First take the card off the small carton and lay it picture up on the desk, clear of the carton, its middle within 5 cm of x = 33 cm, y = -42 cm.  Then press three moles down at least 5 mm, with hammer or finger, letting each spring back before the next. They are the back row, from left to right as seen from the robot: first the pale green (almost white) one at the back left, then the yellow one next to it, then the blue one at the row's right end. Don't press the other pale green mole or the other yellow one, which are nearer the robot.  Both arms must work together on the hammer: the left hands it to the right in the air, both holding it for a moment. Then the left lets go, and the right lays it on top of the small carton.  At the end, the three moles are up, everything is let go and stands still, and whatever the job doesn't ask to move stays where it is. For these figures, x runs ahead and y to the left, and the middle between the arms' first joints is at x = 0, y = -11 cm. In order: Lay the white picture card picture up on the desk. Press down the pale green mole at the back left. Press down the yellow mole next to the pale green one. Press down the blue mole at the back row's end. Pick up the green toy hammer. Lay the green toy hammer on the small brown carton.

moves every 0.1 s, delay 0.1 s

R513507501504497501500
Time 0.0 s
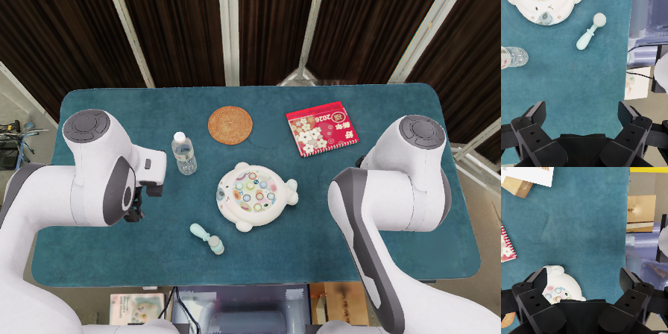C567 R567705316499600501499501400085e565623196 L440706317500600500499500400085e439622199

R526514502508493503500
R534519501510492503500
R531518500509492503500
R529516502509492503500
R530517502509493503500
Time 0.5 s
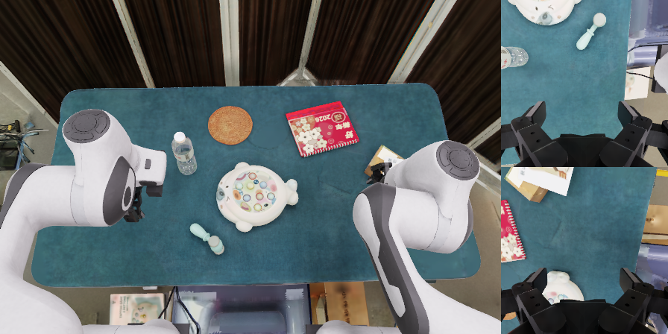C567 R581713317492598515512516402085e567625192 L440706317500600500499500400085e439622199

R531517502509493503500
R529517502509492503500
R530517502509492503500
R530518502509492503500
R529517503509492503500
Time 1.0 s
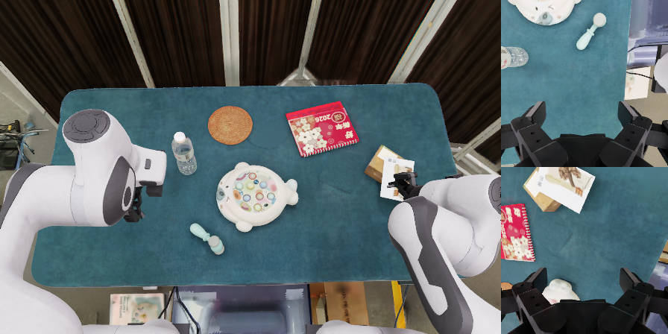C567 R597722318483594530525533409085e573625193 L440706317500600500499500400085e439622199

R530516503509493504500
R530516504509493504500
R530516504509492503500
R529517504509492503500
R529517503509492504500
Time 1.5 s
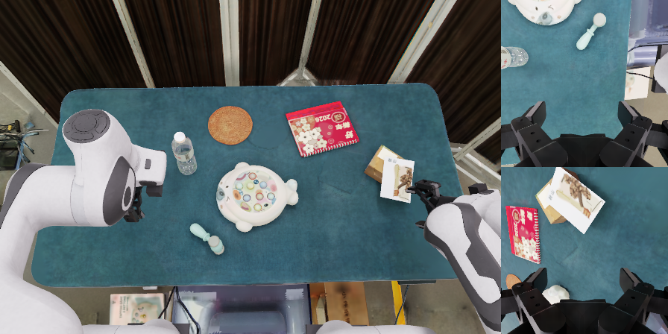C567 R612730320473587542534549420085e585625197 L440706317500600500499500400085e439622199

R531516503509492504500
R531516504509492503500
R530516504509492503500
R529517503509492504500
R528514502509493504500
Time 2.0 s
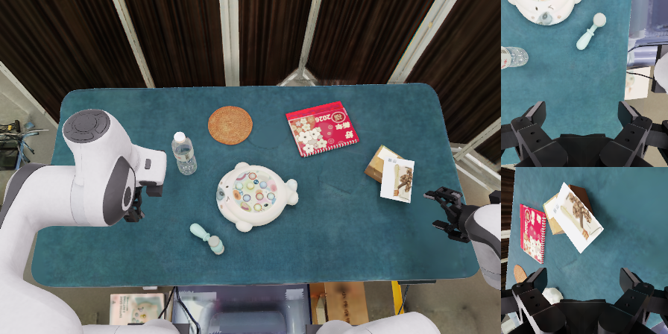C567 R628739321461577550542563435085e601630201 L440706317500600500499500400085e439622199

R518509502505496503500
R513507502504496501500
R513507502504496500500
R515508501504497502500
R513507500503497502500
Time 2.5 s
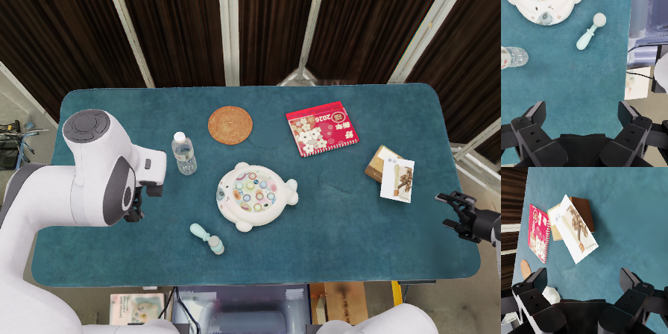C567 R636743322455571554543571444085e612638201 L440706317500600500499500400085e439622199

R509504501502497501500
R508503501502498501500
R507504500502498501500
R507504500502498501500
R507504501502498500500
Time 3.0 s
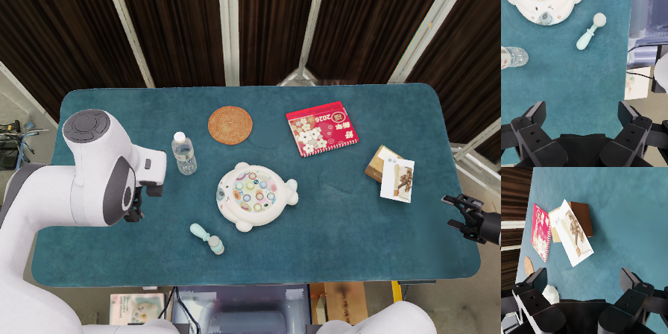C567 R640745322451568555544574449085e617643200 L440706317500600500499500400085e439622199

R506503501
R503502500
hold
hold
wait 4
R496512505506499506487
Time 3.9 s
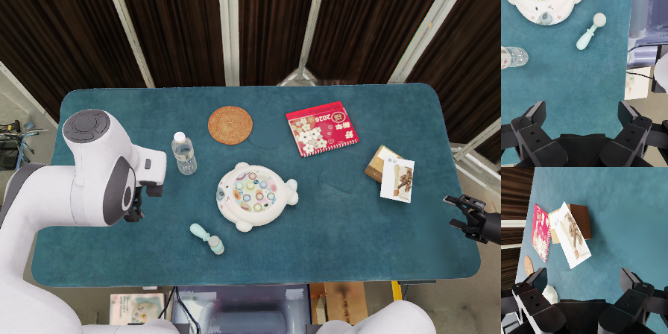C567 R642746322451567555545574450085e621649199 L440706317500600500499500400085e439622199

R492523511512499511487
R491531514517500514478
R493528513515501512487
R493523512514500511475
R492524513514500511484
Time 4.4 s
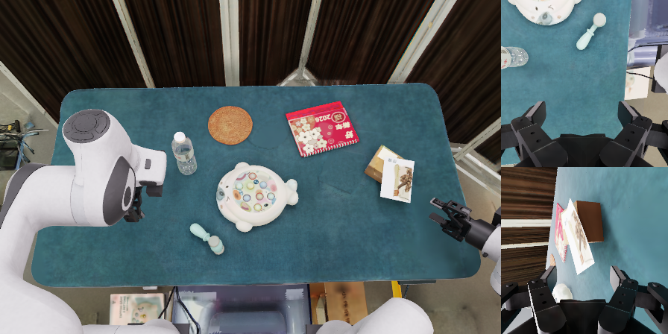C567 R636759328438540568526592470060e632671195 L440706317500600500499500400085e439622199

R490522517511501509482
R487517518507500505488
R483509522
R482508526
R486507520
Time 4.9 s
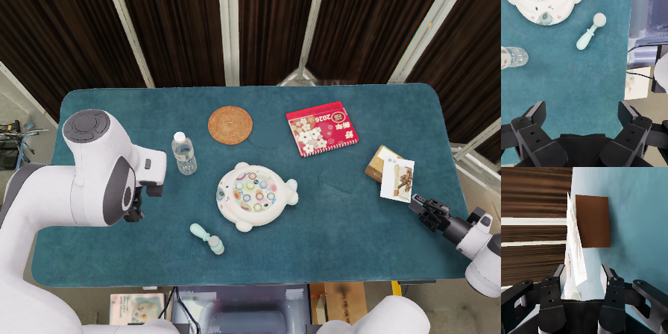C567 R627768339435526571518597481042e637689197 L440706317500600500499500400085e439622199

R491504512
R499494502500501500480
R501487500500501500480
R501478500500501500461
R501475499500501500470
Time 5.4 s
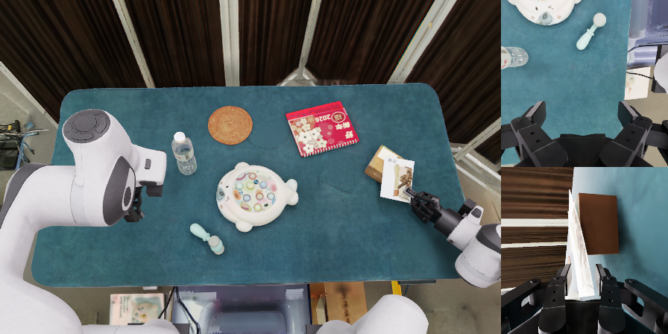C567 R625765342435526572517597481021e638689199 L440706317500600500499500400085e439622199

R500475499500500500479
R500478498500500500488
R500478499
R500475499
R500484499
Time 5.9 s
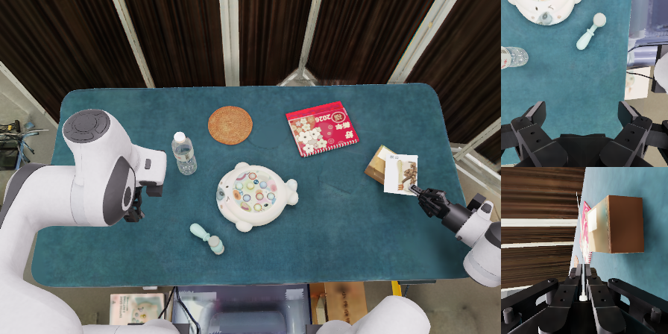C567 R625753342435525572517597481003e637685196 L440706317500600500499500400085e439622199

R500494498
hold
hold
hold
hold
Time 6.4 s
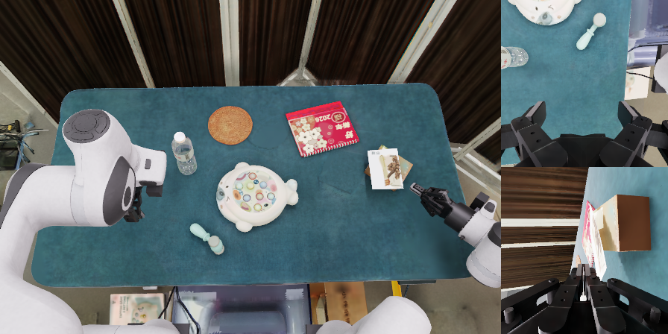C567 R625752342435526572517597481001e636683195 L440706317500600500499500400085e439622199

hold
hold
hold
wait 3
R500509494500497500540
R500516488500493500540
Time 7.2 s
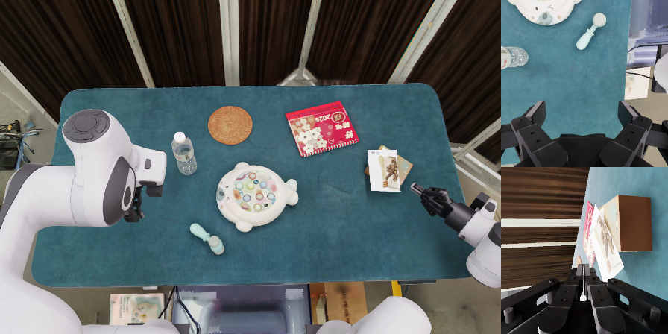C567 R625752341435525571517597481004e636683196 L440706317500600500499500400085e439622199

R501520486500492500538
R502512493500495500530
R500510498500498500521
R499511498499499500512
R501512498
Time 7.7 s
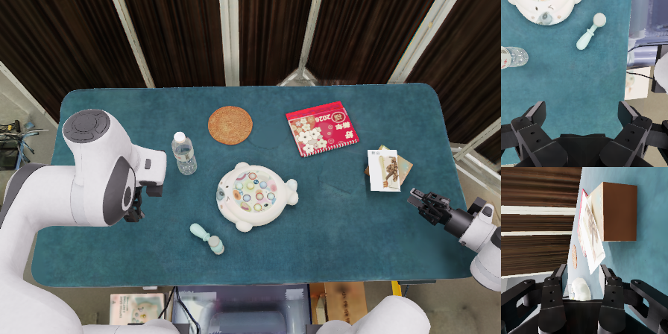C567 R625759337429526566518597482042e637685197 L440706317500600500499500400085e439622199

R500509499
R500508499
R500509498
R500509498
R500507499
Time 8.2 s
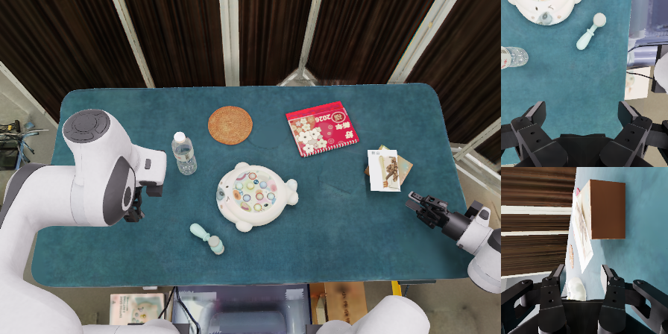C567 R625763336429526566518597482042e637686197 L440706317500600500499500400085e439622199

R500504500
R501502501
hold
hold
hold
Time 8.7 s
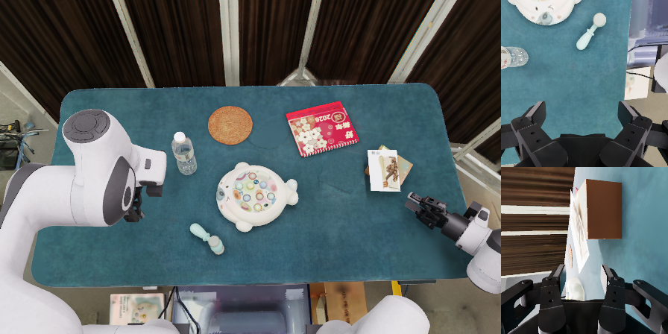C567 R625763336429526566519597482042e637687197 L440706317500600500499500400085e439622199

hold
hold
hold
R489504510
R479508520
R483508517
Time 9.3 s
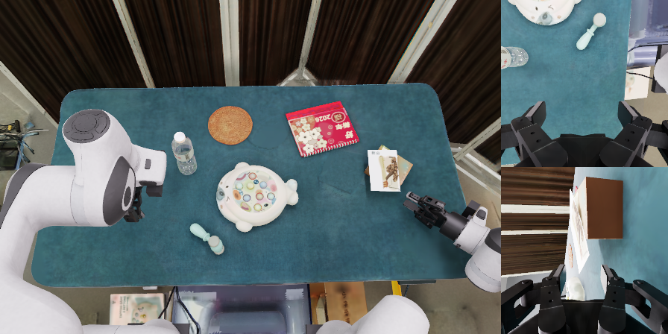C567 R621765339429525565518597482042e638689199 L440706317500600500499500400085e439622199

R485507516
R485506516
R485505514
R490505511500501499493
R497502504500501499493
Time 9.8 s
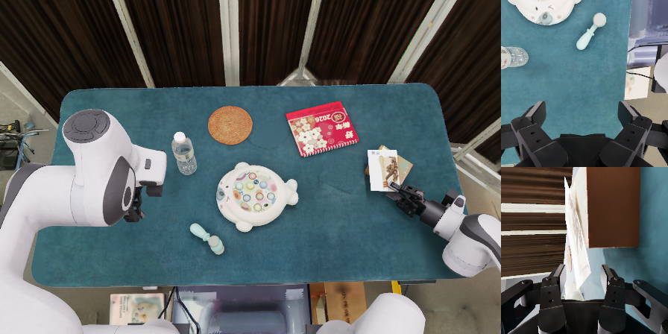C567 R613768347429526566519597482040e641693205 L440706317500600500499500400085e439622199

R496497502500501500474
R496493503500500500479e501491504
R500486501500500500468e500486501
R501482500500500499477
R499480499500500500487
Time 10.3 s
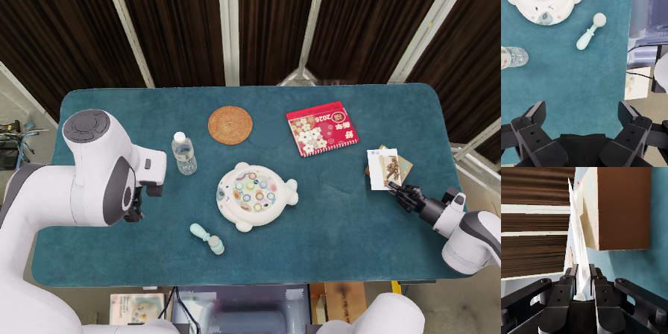C567 R612764348429526566519597482005e641690205 L440706317500600500499500400085e439622199

R499480498500501500495
R501478498
R500474499
R499484499
R499496499
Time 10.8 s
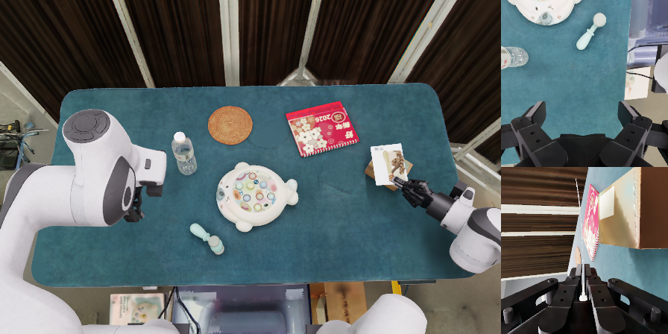C567 R612753348430526566519596482003e640685203 L440706317500600500499500400085e439622199

R499502499
hold
hold
hold
R491497489499499502497 L510509506500504500486
R481494478497498503497 L520518512500508500486
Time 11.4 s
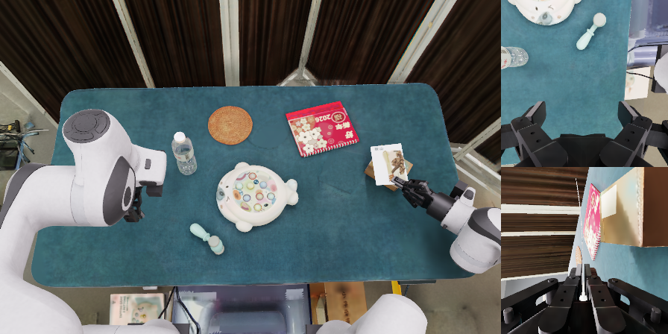C567 R611753347429525566518597482003e639683201 L441706318500600500496500400082e439621200

R475492469496498503497 L527525516500510500489
R486494480497499501497 L516515510500506500500
R486498483497499502497 L514511508500505500486
R482503480495497503497 L519514510500508500486
R474504471494497504497 L527523515500510499489
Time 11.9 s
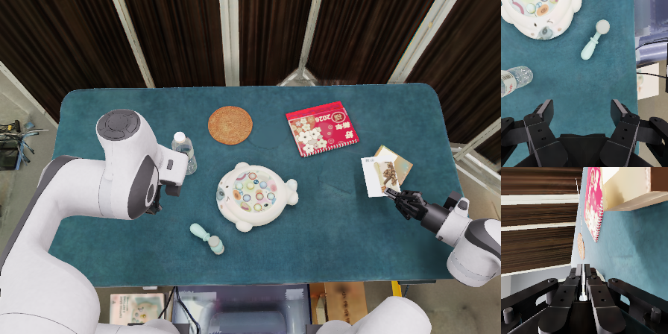C567 R601752335425526561514596476003e634677195 L451715324499600500481500402058e438618209

R486501481496499502497 L516516511500505499500
R487502483497499502497 L513512510500505500486
R482505480495497503497 L518513511500508500486
R475507471494496504497 L527523515500510500489
R486503480497498502497 L516516511500506500500
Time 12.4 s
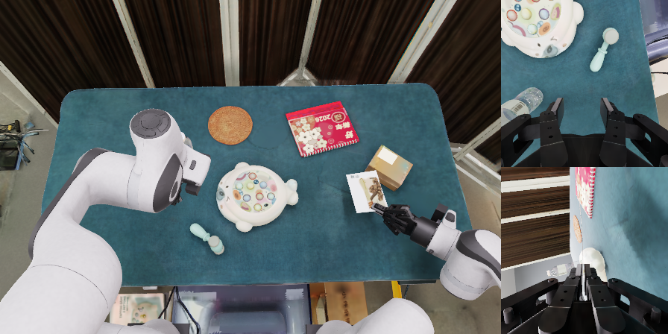C567 R591754323421527555510594468003e630672191 L462726330500600500467500406042e439615222

R488504483497499502497 L514512510500506500487
R483509480495498503497 L518513511500508500487
R476512473494497503497 L527523515500509500490
R487506483497498502497 L516516510500505500500
R491510488498499501497e498504495 L513512510500506500486
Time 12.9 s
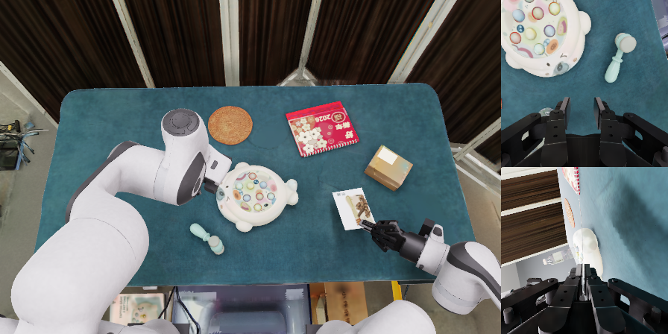C567 R584757313418527551506592462003e627668188 L471734336500600500456499410029e442614236

R490518487498498501497e502507498 L517514511500509500486
R484523483498498502497 L527523515500510500489
R491514490 L517516511500505500500
R498504498 L513512510500505500486
L516514511500509500486
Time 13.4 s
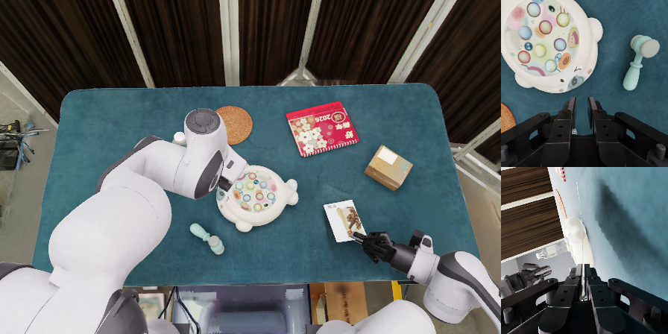C567 R580763308417526549505592460003e627670187 L479741341500600500444500417012e446616249

L523523513500510500489
L520524513500505500500
L513518510
L511515508500501500500
L510511505
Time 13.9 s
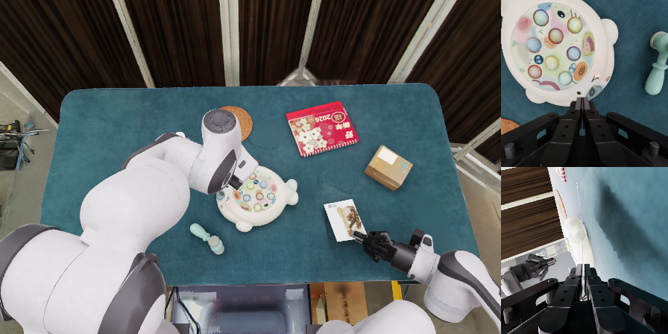C567 R580763308417526549505591460003e627669187 L488752346500600500437500422001e449619260

L507509505
L505508504
L505509503
L505509503
L504506503
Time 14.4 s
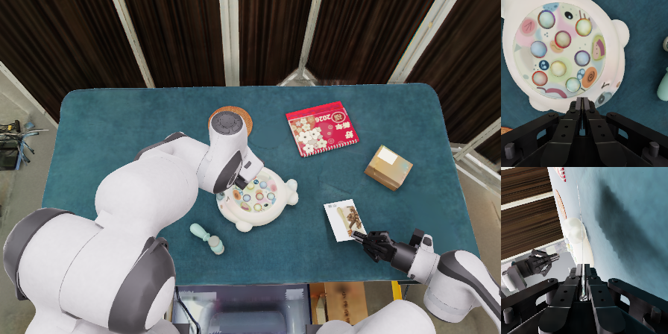C567 R580763308417526549506591460003e627669187 L491756348501600499437500422001e451621265

L504506503
L504506502
L504506503
L503503502
L502502501
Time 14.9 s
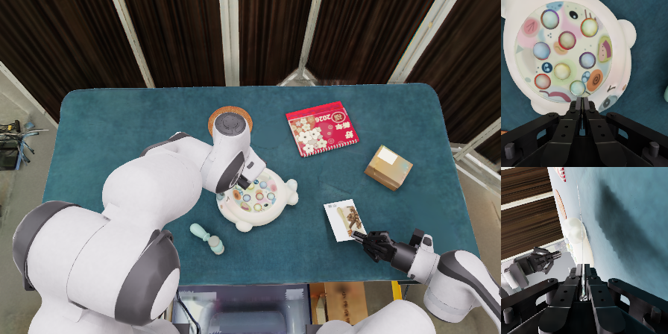C567 R580763308417526549506591460003e627670188 L493759349501600499437500422001e452622268

L500500500
hold
R500508500
R500515500
R500515501
R500509502
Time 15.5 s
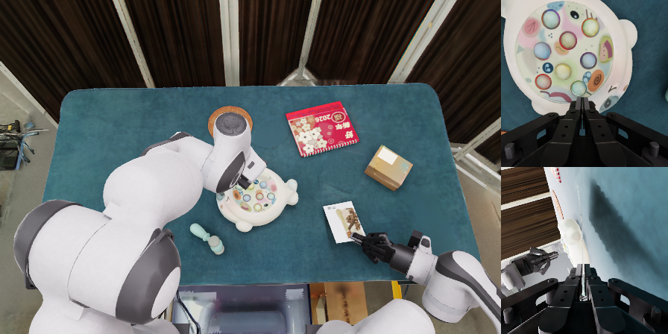C567 R580768308417527549506591459003e629671189 L493759349500600500437500423001e452622268

R500503500500501500519
R500501500500501500519
R500502499498500499519
R501504499495500499510
R502508498490500499500
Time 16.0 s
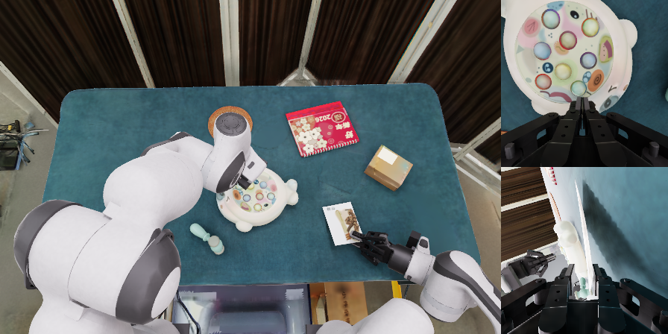C567 R580770308417529548506590456023e630671191 L493759349500600500437500423001e452622268

R502509498487500498500
R509505495492500499500
R514500491
R524497484
R529498478
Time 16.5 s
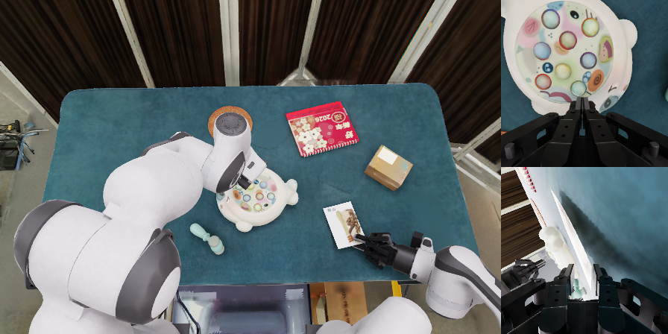C567 R586773304418536545507584446023e629664194 L493759349500600500437500423001e452622268

R522498482
R517484488
R515469490
R517452488
R513445488e460471479
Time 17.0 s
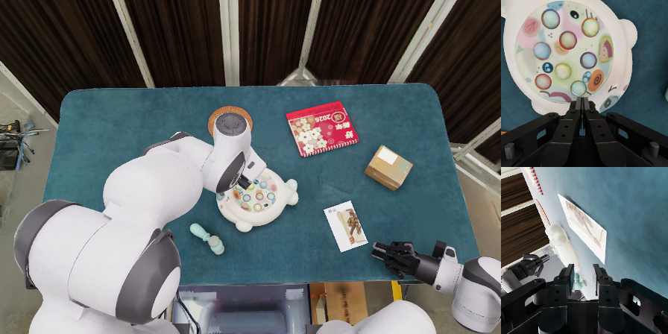C567 R598762297418536544508584446023e622658189 L493759349500600500437500423001e452622268

R504466495e475487485
R500489499
R497503501
R499500503
hold
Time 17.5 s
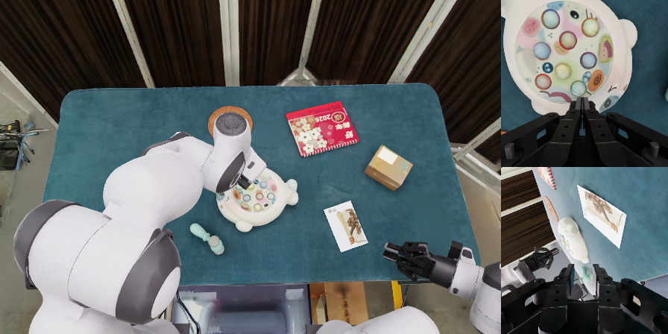C567 R599754296418536544507584446023e614652185 L493759349500600500437500423001e452622268

hold
hold
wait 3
L502503500
L503506500
L503506500
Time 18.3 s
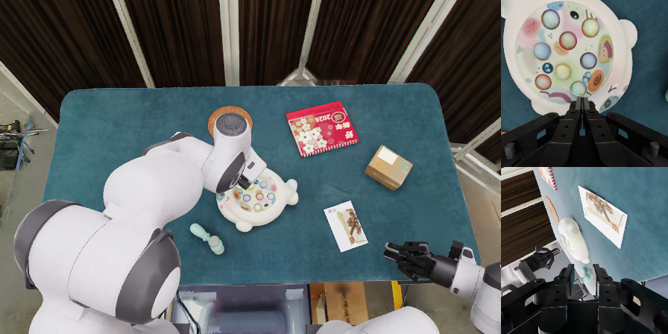C567 R599753296418535545507584446023e614652185 L493760349500600500437500423001e453622268

L503506500
L504505500
L504505500
L504507501
L503506502
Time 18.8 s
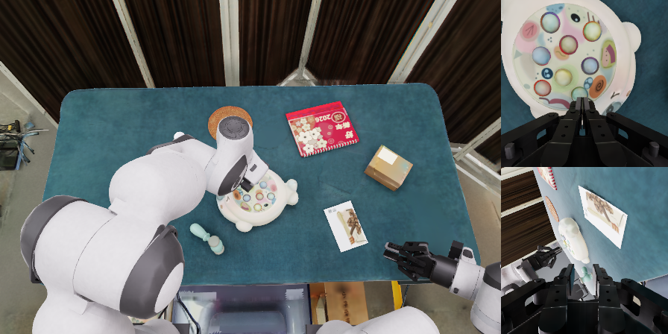C567 R599753296418535545507584446023e614652184 L494762348500600500437500423001e453623270

L503505501
L503506501
L502507501
L501507501
L501506501
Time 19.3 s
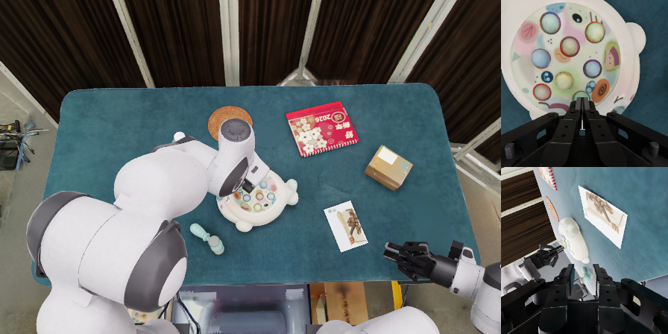C567 R599753296418535545507584446023e614652184 L495765348500600499437500423001e454625272

L501506502
L500506502
L500507501
L500506501
L500507501
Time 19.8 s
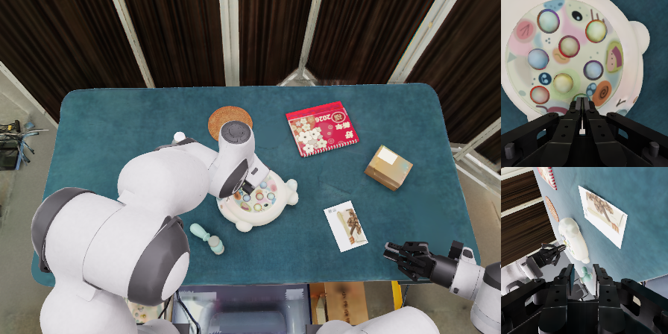C567 R599753296418535545507584446023e614652184 L495767348500600500437500423001e455625274

L500508501
L500508501
L500500500
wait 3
L502491500
L503482500
L516484500
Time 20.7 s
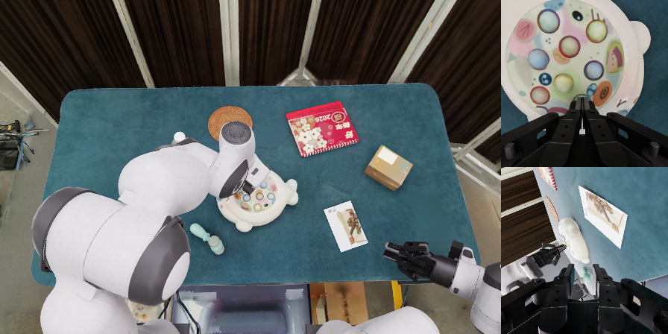C567 R599753296418535545507584446023e614652184 L496765349500600500437500423001e455626274

L529494499
L525510499
L511516501
L497513504
L499509503
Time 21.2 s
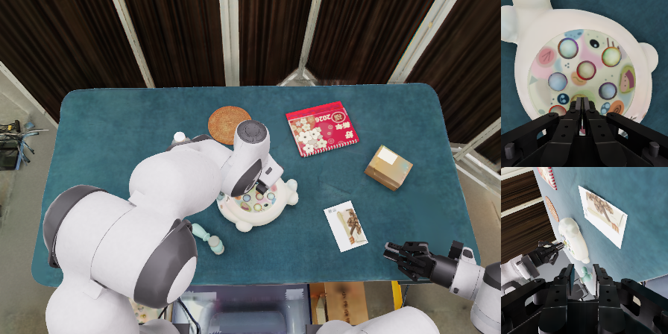C567 R599753296418535545507584446023e614652184 L504767348500600499437500422001e457626274

L503495501
L505484502
L515485502
L521494501
L522503500
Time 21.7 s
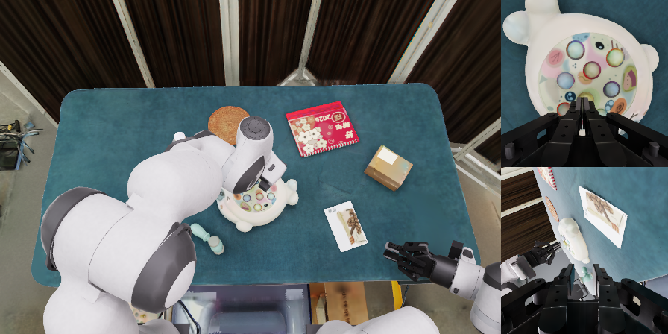C567 R599753296418535545507584446023e614652184 L509762349500600500437500423001e458626273

L516502502
L507498503
L504503501
L503509500
L504510501
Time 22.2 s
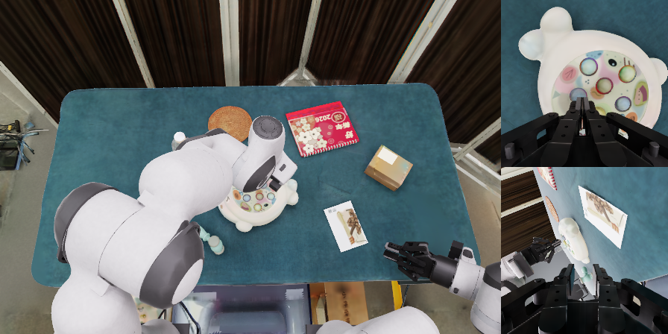C567 R599753296418535545507584446023e614652184 L513764349500600499437500423001e460628275

L504508502
L502504502
L501506502
L501507502
L501506502
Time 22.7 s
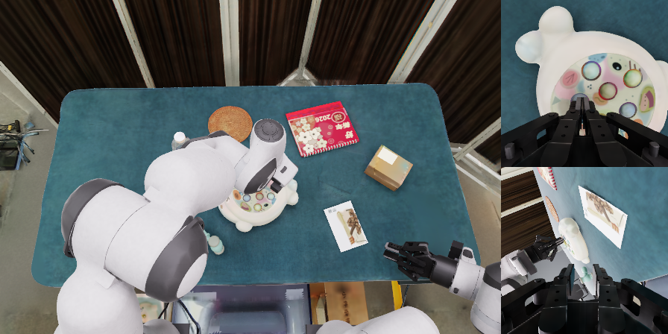C567 R599753296418535545507584446023e614652184 L514767349500600499437500423001e461629277

L501503502
hold
hold
hold
hold
hold
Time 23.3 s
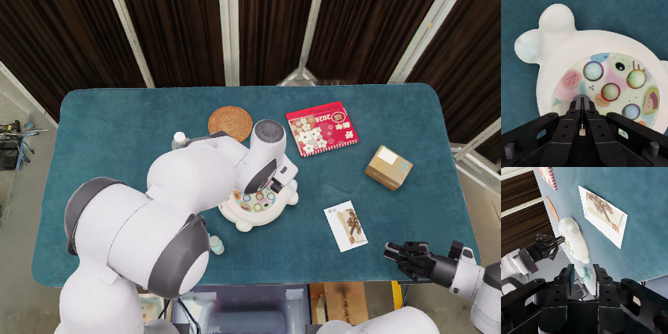C567 R599753296418535545507584446023e614652184 L514768350500600500437500423001e461629276

hold
L499485498
L498470497
L489468485500500500518
L480479474499500500518
L475492469499500499515
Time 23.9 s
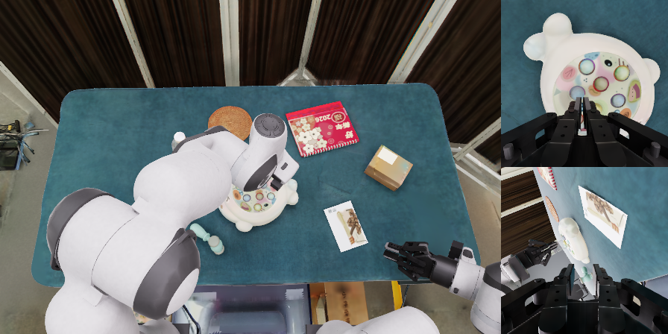C567 R599753296418535545507584446023e614652184 L510758345499600499437499422013e458624269

L487494484500500499506
L488491483500500499519
L485492477500501499519
L476490469500501499516
L483492480501500499507
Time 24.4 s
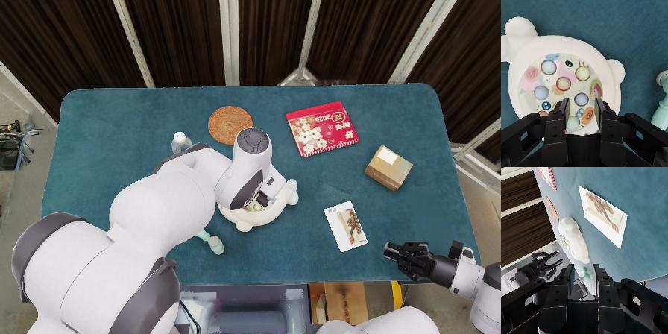C567 R599753296418535545507584446023e614652184 L501754333500600500437500423038e453619258

L485496481500500500514
L483500477499500500514
L476497470500500500514
L484496481501500499506
L485500482500500499509
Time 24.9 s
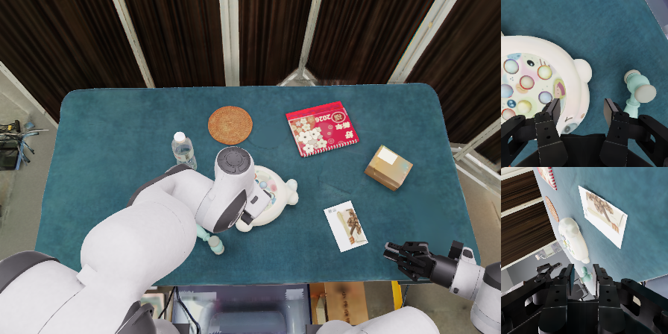C567 R599753296418535545507584446023e614652184 L492752322500600500437500422052e448615245

L483505478499500499509
L476505471500500500506
L483501479
L488501485501500499509
L490503487500500499509
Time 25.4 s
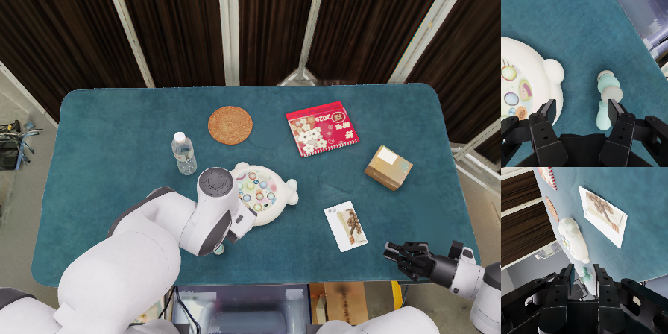C567 R599753296418535545507584446023e614652184 L485754312500600500437500422061e444614236

L488504485500500500509
L491502488
L494501491
L494501492
L494501493
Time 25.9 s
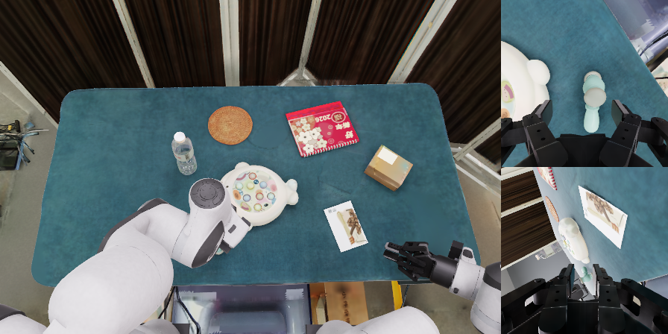C567 R599753296418535545507584446023e614652184 L481756307500600500437499422070e442614232

L495501494
L495501493
L495501493
L496500495
L498500498
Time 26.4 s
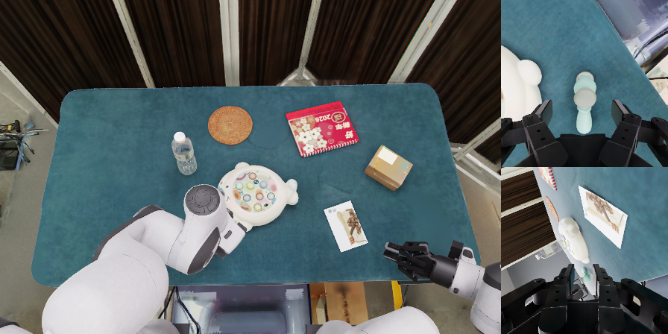C567 R599753296418535545507584446023e614652184 L478756304500600500437499422070e442614231

hold
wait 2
L499515498
L499530498
L499529498
L500522501
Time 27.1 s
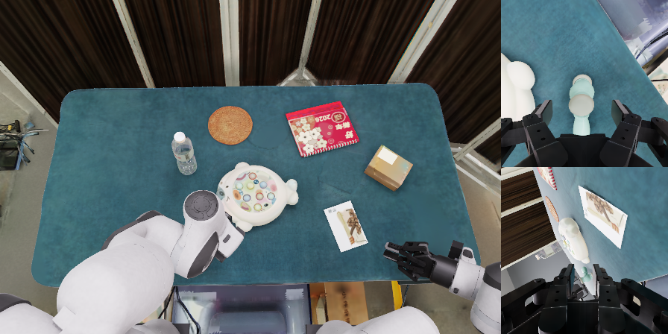C567 R599753296418535545507584446023e614652184 L478766303500600499437499422070e445614238

L500518502
L500520501
L500516501
L500504502500500500465
L500501500500500500465
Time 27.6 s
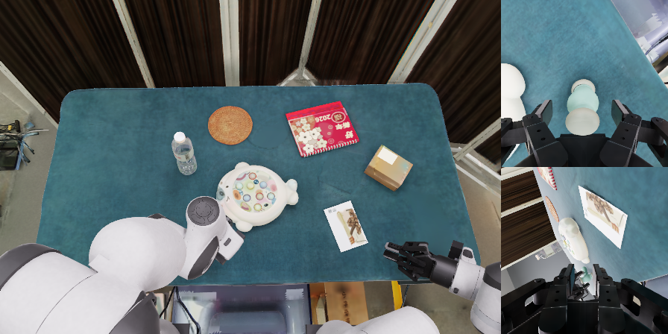C567 R599753296418535545507584446023e614652184 L478773304500600500437500422067e449616250

L500502500500500500460
L500502500500500500460
L500500500500500500460
L500498500500500500461
R489497509501494499505 L504489500500500500465
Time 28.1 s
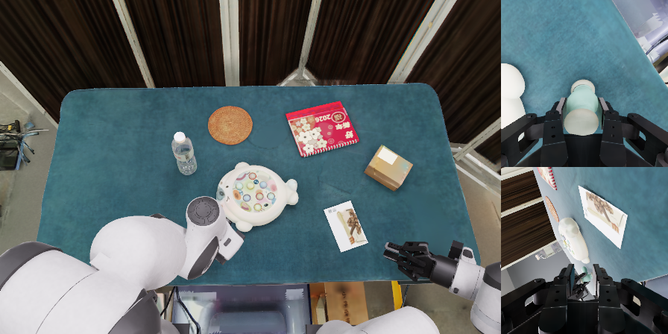C567 R599753296418535545507584446023e615653186 L478773304500600500437500422035e449616249

R481495516502489499505 L507481501500500500465
R479495519501488500500 L508479501500500500465
R492499511500494500500 L504489499
R496498506500496500505 L503494499
R493497505501495500505 L504492499
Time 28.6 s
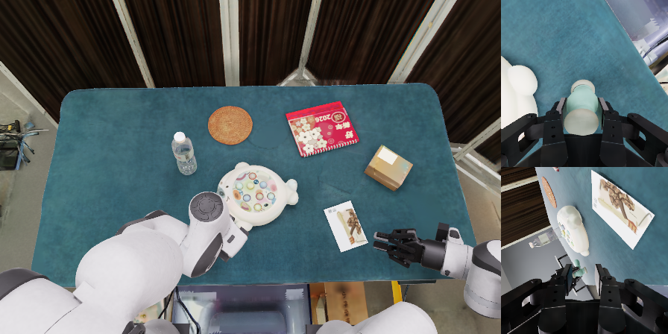C567 R591751302412535533515585450030e621654192 L481766304500600500437500422035e447614241

R490498508501494500500 L505490500
R493499508500496500500 L503491499
R496499505500497500500 L502495499
R496499504500497500500 L502495499
R496499504500497500500 L503494500
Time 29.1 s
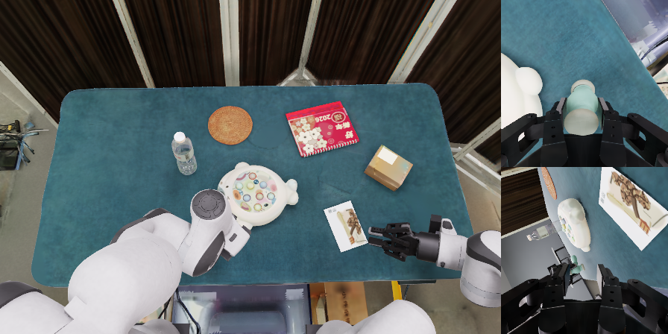C567 R587750305410535527519586453033e624655195 L482762304500600500437500422035e445614238

R496499504500497500500 L503494500
R496499504500497500500 L503494499
R498499502 L501497499
hold
hold
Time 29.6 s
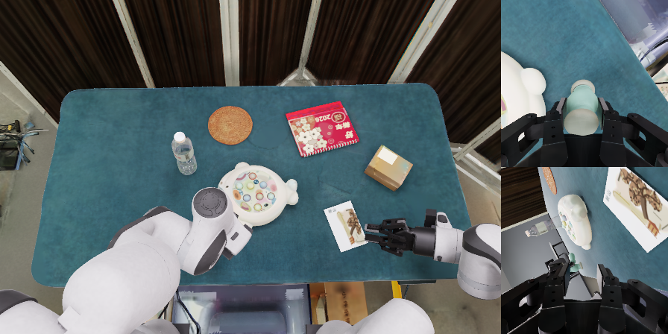C567 R585750307409535524521586454033e627656198 L483760305500600500437500422035e445614235

hold
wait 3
R490497508501494500506 L514494502502503498490
R481495517502489500506 L527487504503506496490
R479495522502488499500 L532484504503506495490
R482496521502489499505 L529485503503506495490
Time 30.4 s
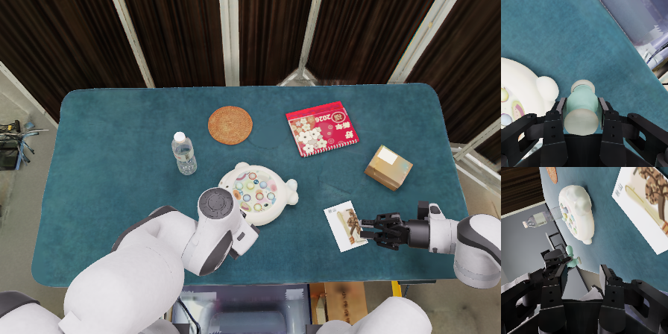C567 R579748312407535513527587459039e630658204 L492756306505600503432506427035e445614234

R482494517502489500505 L529486504503506495490
R481494517502489500500 L529487504503505496490
R480495520501489500505 L530487504503506496490
R480494520502488500505 L530488505503506495490
R482494518502489500500 L530489505503506495490
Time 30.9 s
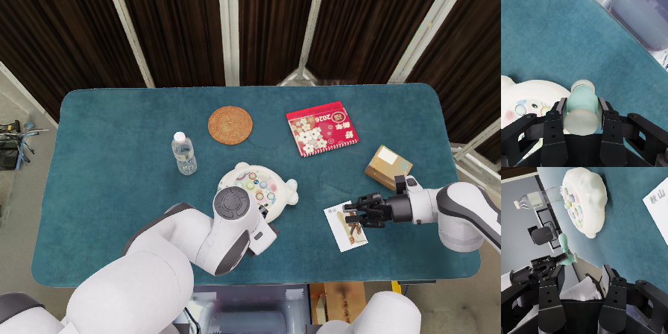C567 R568745320406534494535588469049e637661221 L507749309514599509426516435035e445614234

R482495519502489499506 L530490505503506496490
R480494518502488500506 L532489506504506495490
R481494519501489500500e506512535 L532490505504506495490
R482495520501489500505 L530492504503506495490
R483495518502489500505 L530493505503506495490
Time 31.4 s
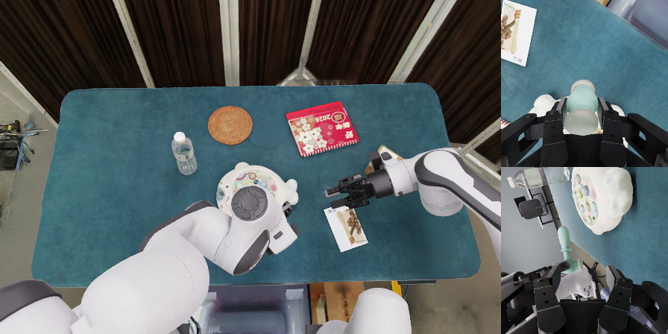C567 R557742330410536476541589480056e640665240 L523744311523596513421526445035e447614236

R483495517502490500500 L530492505503506495490
R489497512501494499500 L518496503502503497490
R492497508500495500505 L513497504502503498490
R494497506501495500505 L514496503502503498490
R491497509501494500500 L517496503501503498490
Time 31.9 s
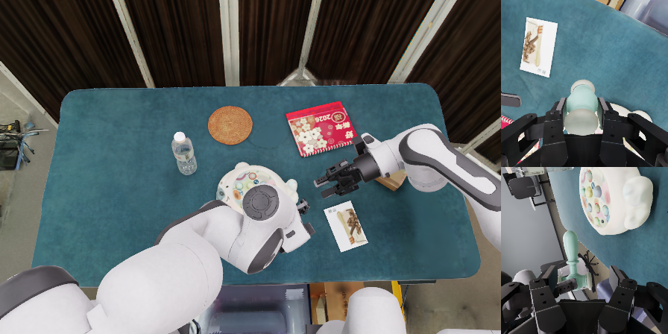C567 R551740335414536465543589487065e639668252 L533740313529594516418533453035e450615240

R491498509501495500500 L513498502501503498490
R494498506501497500500 L509498503
R497499504501498501500 L508498502501501498490
R496499503500497500500 L508498502501501499490
R495499505 L508499501501502499490
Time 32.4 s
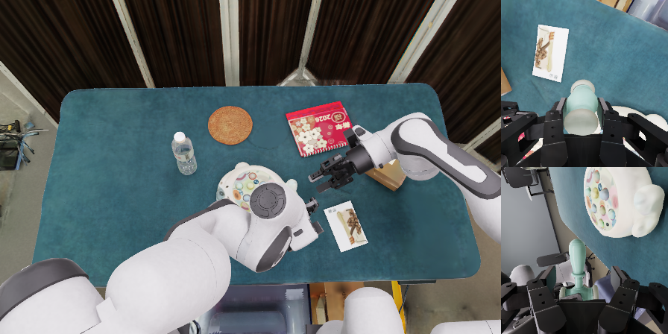C567 R548739338416537460544589491065e638669258 L538739314532593516418536456035e452615242

R494499506501497500500 L507499502501502499490
R496500503 L506498502
L503499501
hold
hold
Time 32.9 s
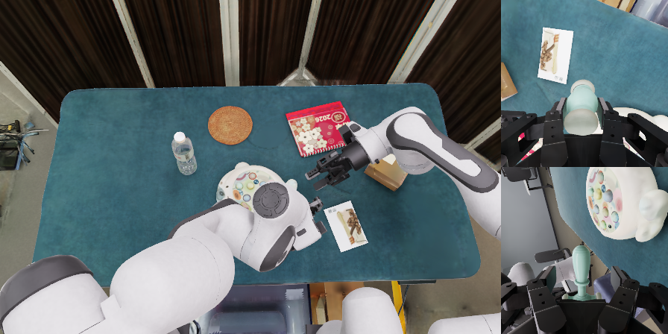C567 R546739339417537458544590493065e637670261 L540739314533593516417537457035e452615242

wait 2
R489503495
R480506490502499501500
R476508489
R482506492
R489504495501501500494
R491504496501501500494
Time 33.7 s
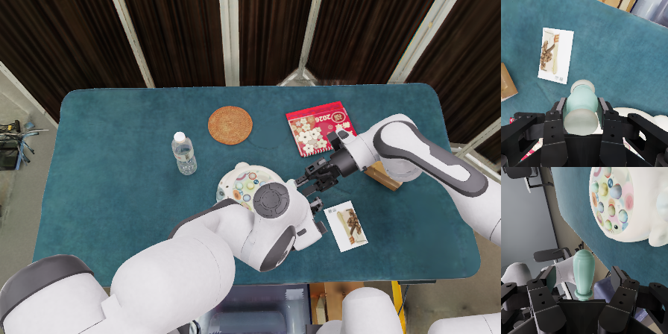C567 R537741335417537458543590495063e637670262 L540739315533593516417537457035e453615242

R492504496500500500495
R493504496
R493504498
R493503498
R496502498
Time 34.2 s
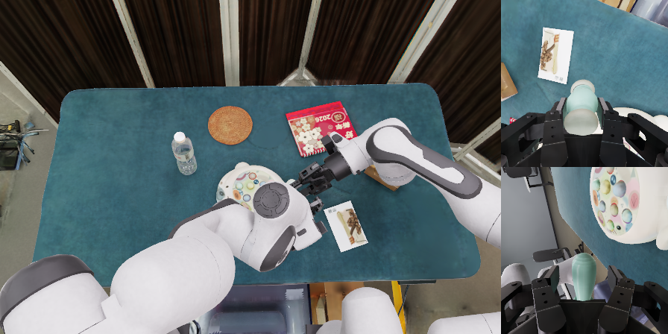C567 R533743333417537458543590495058e637671262 L540739315533593516417537457035e453615242

R497502499500501500470
R498502499500501500470
R497502498500500500460
R498501499500500500460
R499501500500501500463
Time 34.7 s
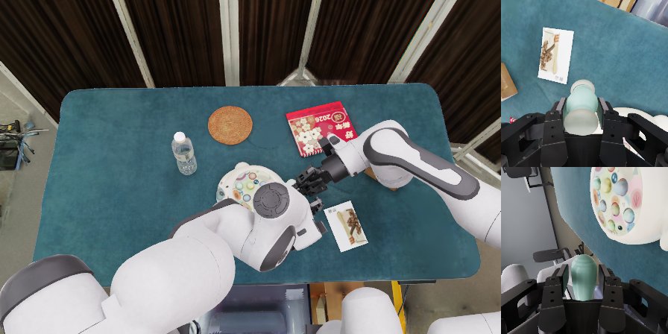C567 R532744332417537458543590495028e637671262 L540739315533593516418537457035e453615242

R499500500500501500472
R499500500500500500472
R499500500500500500472
hold
L501500500500500500535
L500499500500500500535
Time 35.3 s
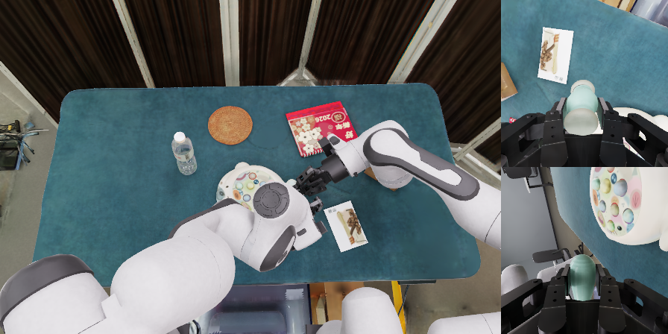C567 R532744332417537458543590495028e637671262 L540739315533593516417537457035e452615242

L500498500500500500535
L499498499500500500527
L493485496500500500518
L488472494500500500510
L485469494
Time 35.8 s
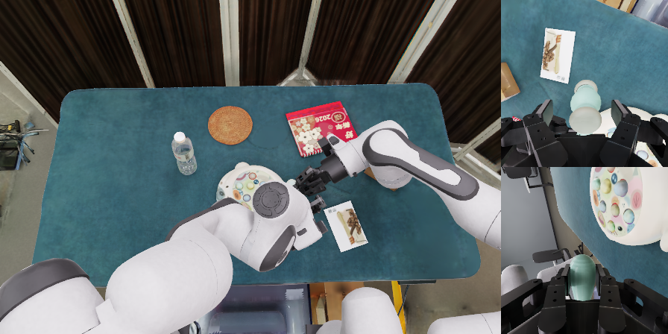C567 R532744332417537458543590495028e637671262 L539733314534592517418538458070e449615238

L482473497500500501506
L480476500500500501505
L482477500
R513501506504497496490 L479478501500501500509
R524503512507495492490 L476480504500501501510
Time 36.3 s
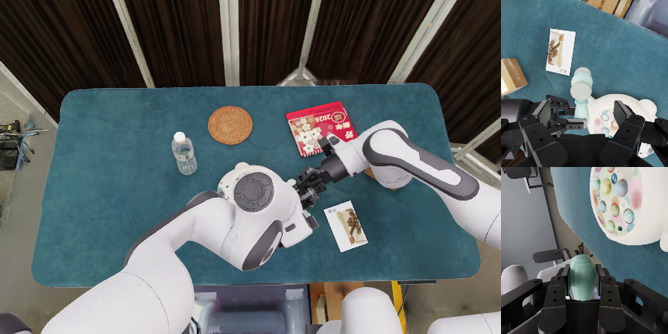C567 R533744333418539458544590498028e636670262 L531719313534592517418538458077e438614225

R526502513507494491490 L475481505499500501507
R524503512508493492490 L487489501
R527506514509493491490 L498500499
R524503512507495492490 L501504500
R523501511507494492490
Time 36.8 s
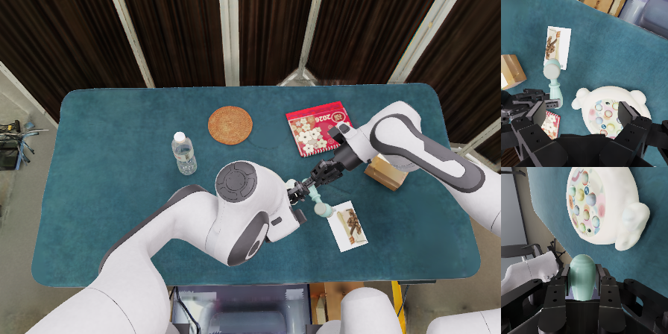C567 R548745341430557458557581516028e633664264 L525714314534593516417537458085e433615220

R526505512509493491490
R523504512506495493490e497497503
R524502512506495493490e498497502
R526506514509493491490
R522503512507495492490
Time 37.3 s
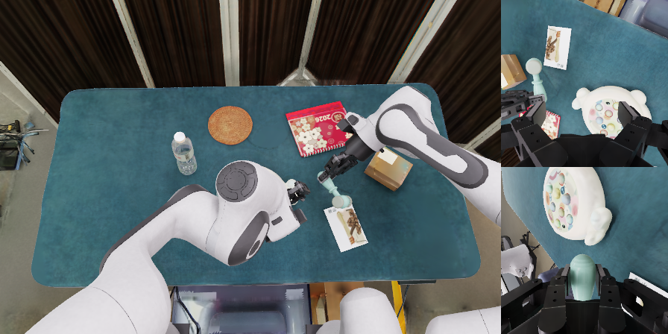C567 R561748347444573460565568534028e631660265 L525714314534593516417537458085e434615221

R522501511506495492490
R527504513509493491490
R524504513507494492490
R522503512507495493490
R527505514509493491490
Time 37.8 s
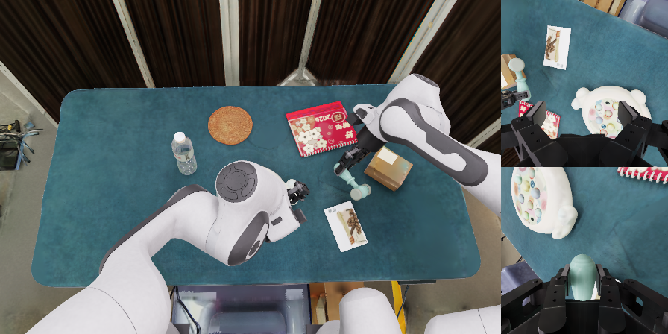C567 R572749354458584465568554549028e628656265 L525714314533593516417537458085e434615220

R524504512507495492490
R523503511507495493490
R527505515509493491490e500499499
R524504513507495492490
R522503511507495493490
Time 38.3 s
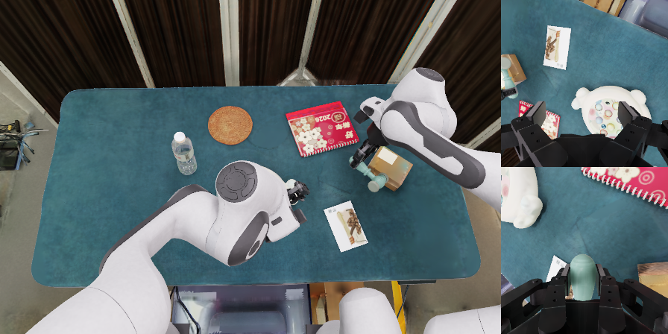C567 R586750361474593475570536562028e627654265 L525714314533593516417537458085e434615220

R527504514509493491490
R524503512507495492490
R521503510506495493490
R522503513508494492490
R524503513508495492490
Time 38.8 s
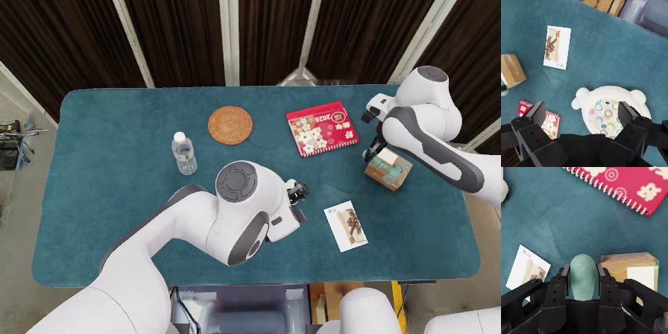C567 R598752368490599487566517573028e627652264 L525714314533593516417537458085e434615220

R512502505504497496490
R509502505503498497490
R510502506504497496490
R513502507504497496490
R510502505503498497490
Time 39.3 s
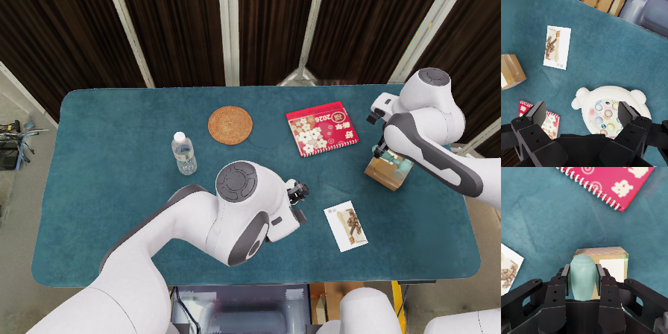C567 R605753371497600493563507577028e626652263 L525714314533593516417537458085e434615220

R508501504503498497490
R507501504503498497490
R506501503502498498490
R506501504502498498490
R506501504502498498490
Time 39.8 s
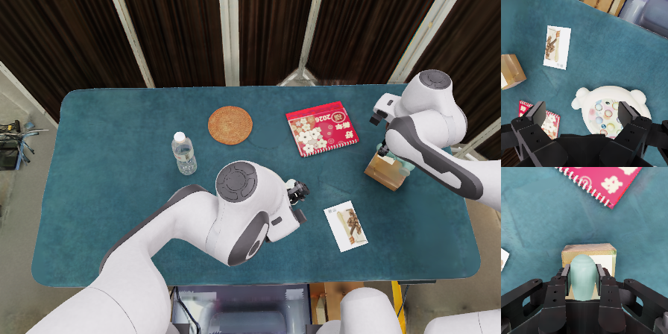C567 R608753373500600497561502579028e626651263 L525714314533593516417537458085e434615220

R503501502
hold
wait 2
R501514501
R501528501
R500531502
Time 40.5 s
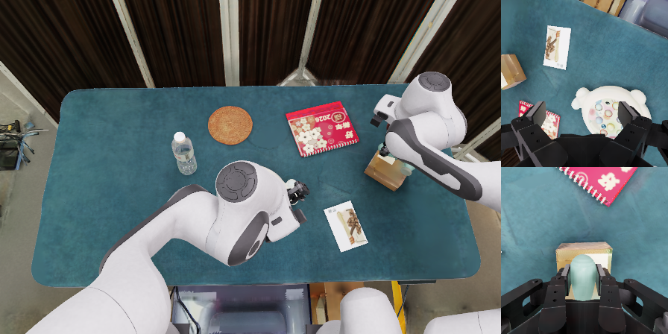C567 R609758373502600498560501580028e627652264 L525714314533593516417537458085e434615220

R499522503
R501509503
R500507502
R499506501500500500521
R500504501500500500521
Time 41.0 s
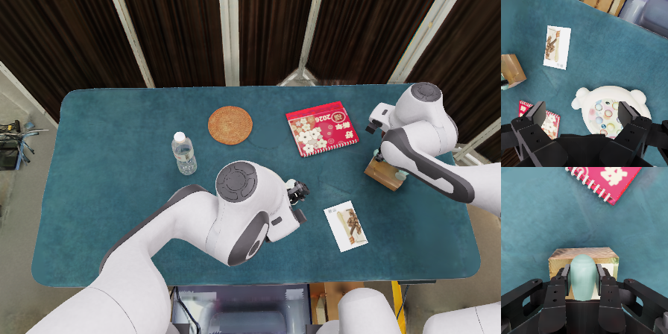C567 R609765374502600498560501580028e628656266 L525714314533593516417537458085e434615220

R500500501500500500527
R500499502500500500520
R500482501500500500521
R500464501500500500512
R500449499500500500519
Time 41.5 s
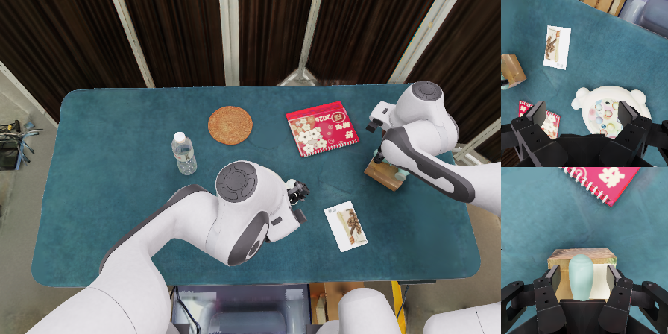C567 R609759375502600499560500580061e627654265 L525714314533593516417537458085e434615220

R499448498500499500514
R498450498499499501521
R499448498499500501515e496488488
R500468499499500500507e499495493
R500492498
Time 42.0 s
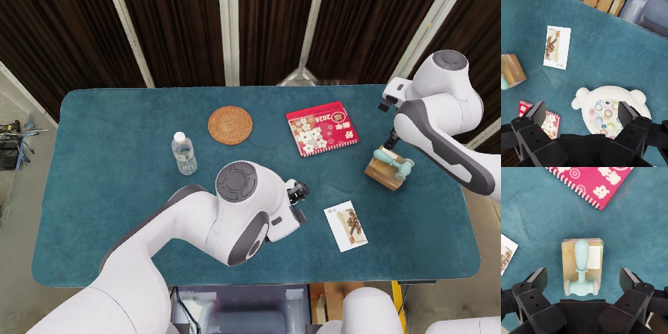C567 R609732374503600499560500580085e624646259 L525714314533593516417537458085e434615220

R498508499
R499503502
R500498502
hold
hold
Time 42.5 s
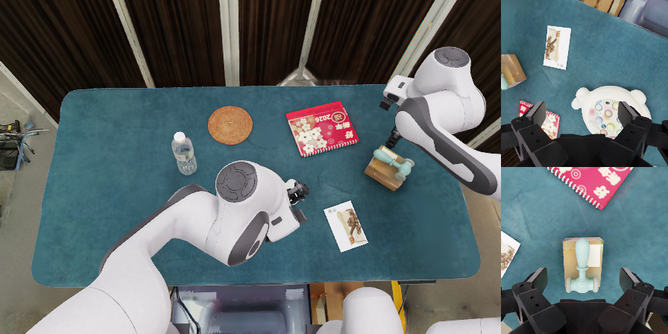C567 R609734374502600498560500580085e624646259 L525714314533593516417537458085e434615220

hold
hold
hold
hold
hold
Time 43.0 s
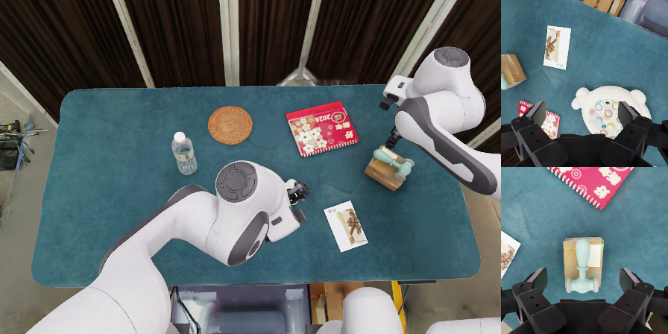C567 R609734374502600498560500580085e624646259 L525714314533593516417537458085e434615220

hold
hold
hold
hold
hold
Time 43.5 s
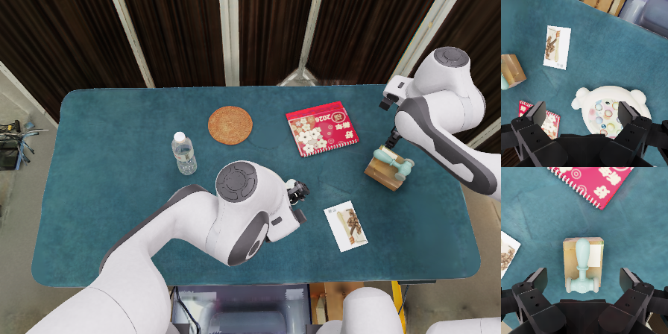C567 R609734374502600498560500580085e624646259 L525714314533593516417537458085e434615220

hold
hold
hold
hold
hold
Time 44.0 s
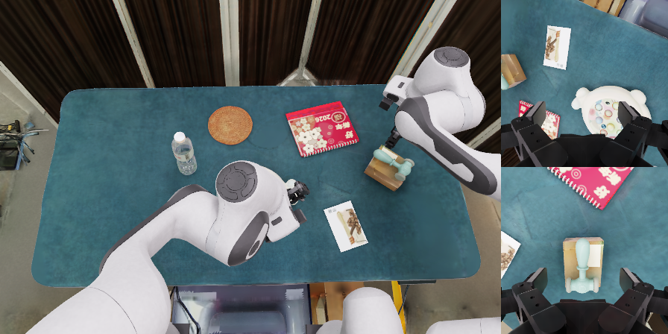C567 R609734374502600498560500580085e624646259 L525714314533593516417537458085e434615220

done
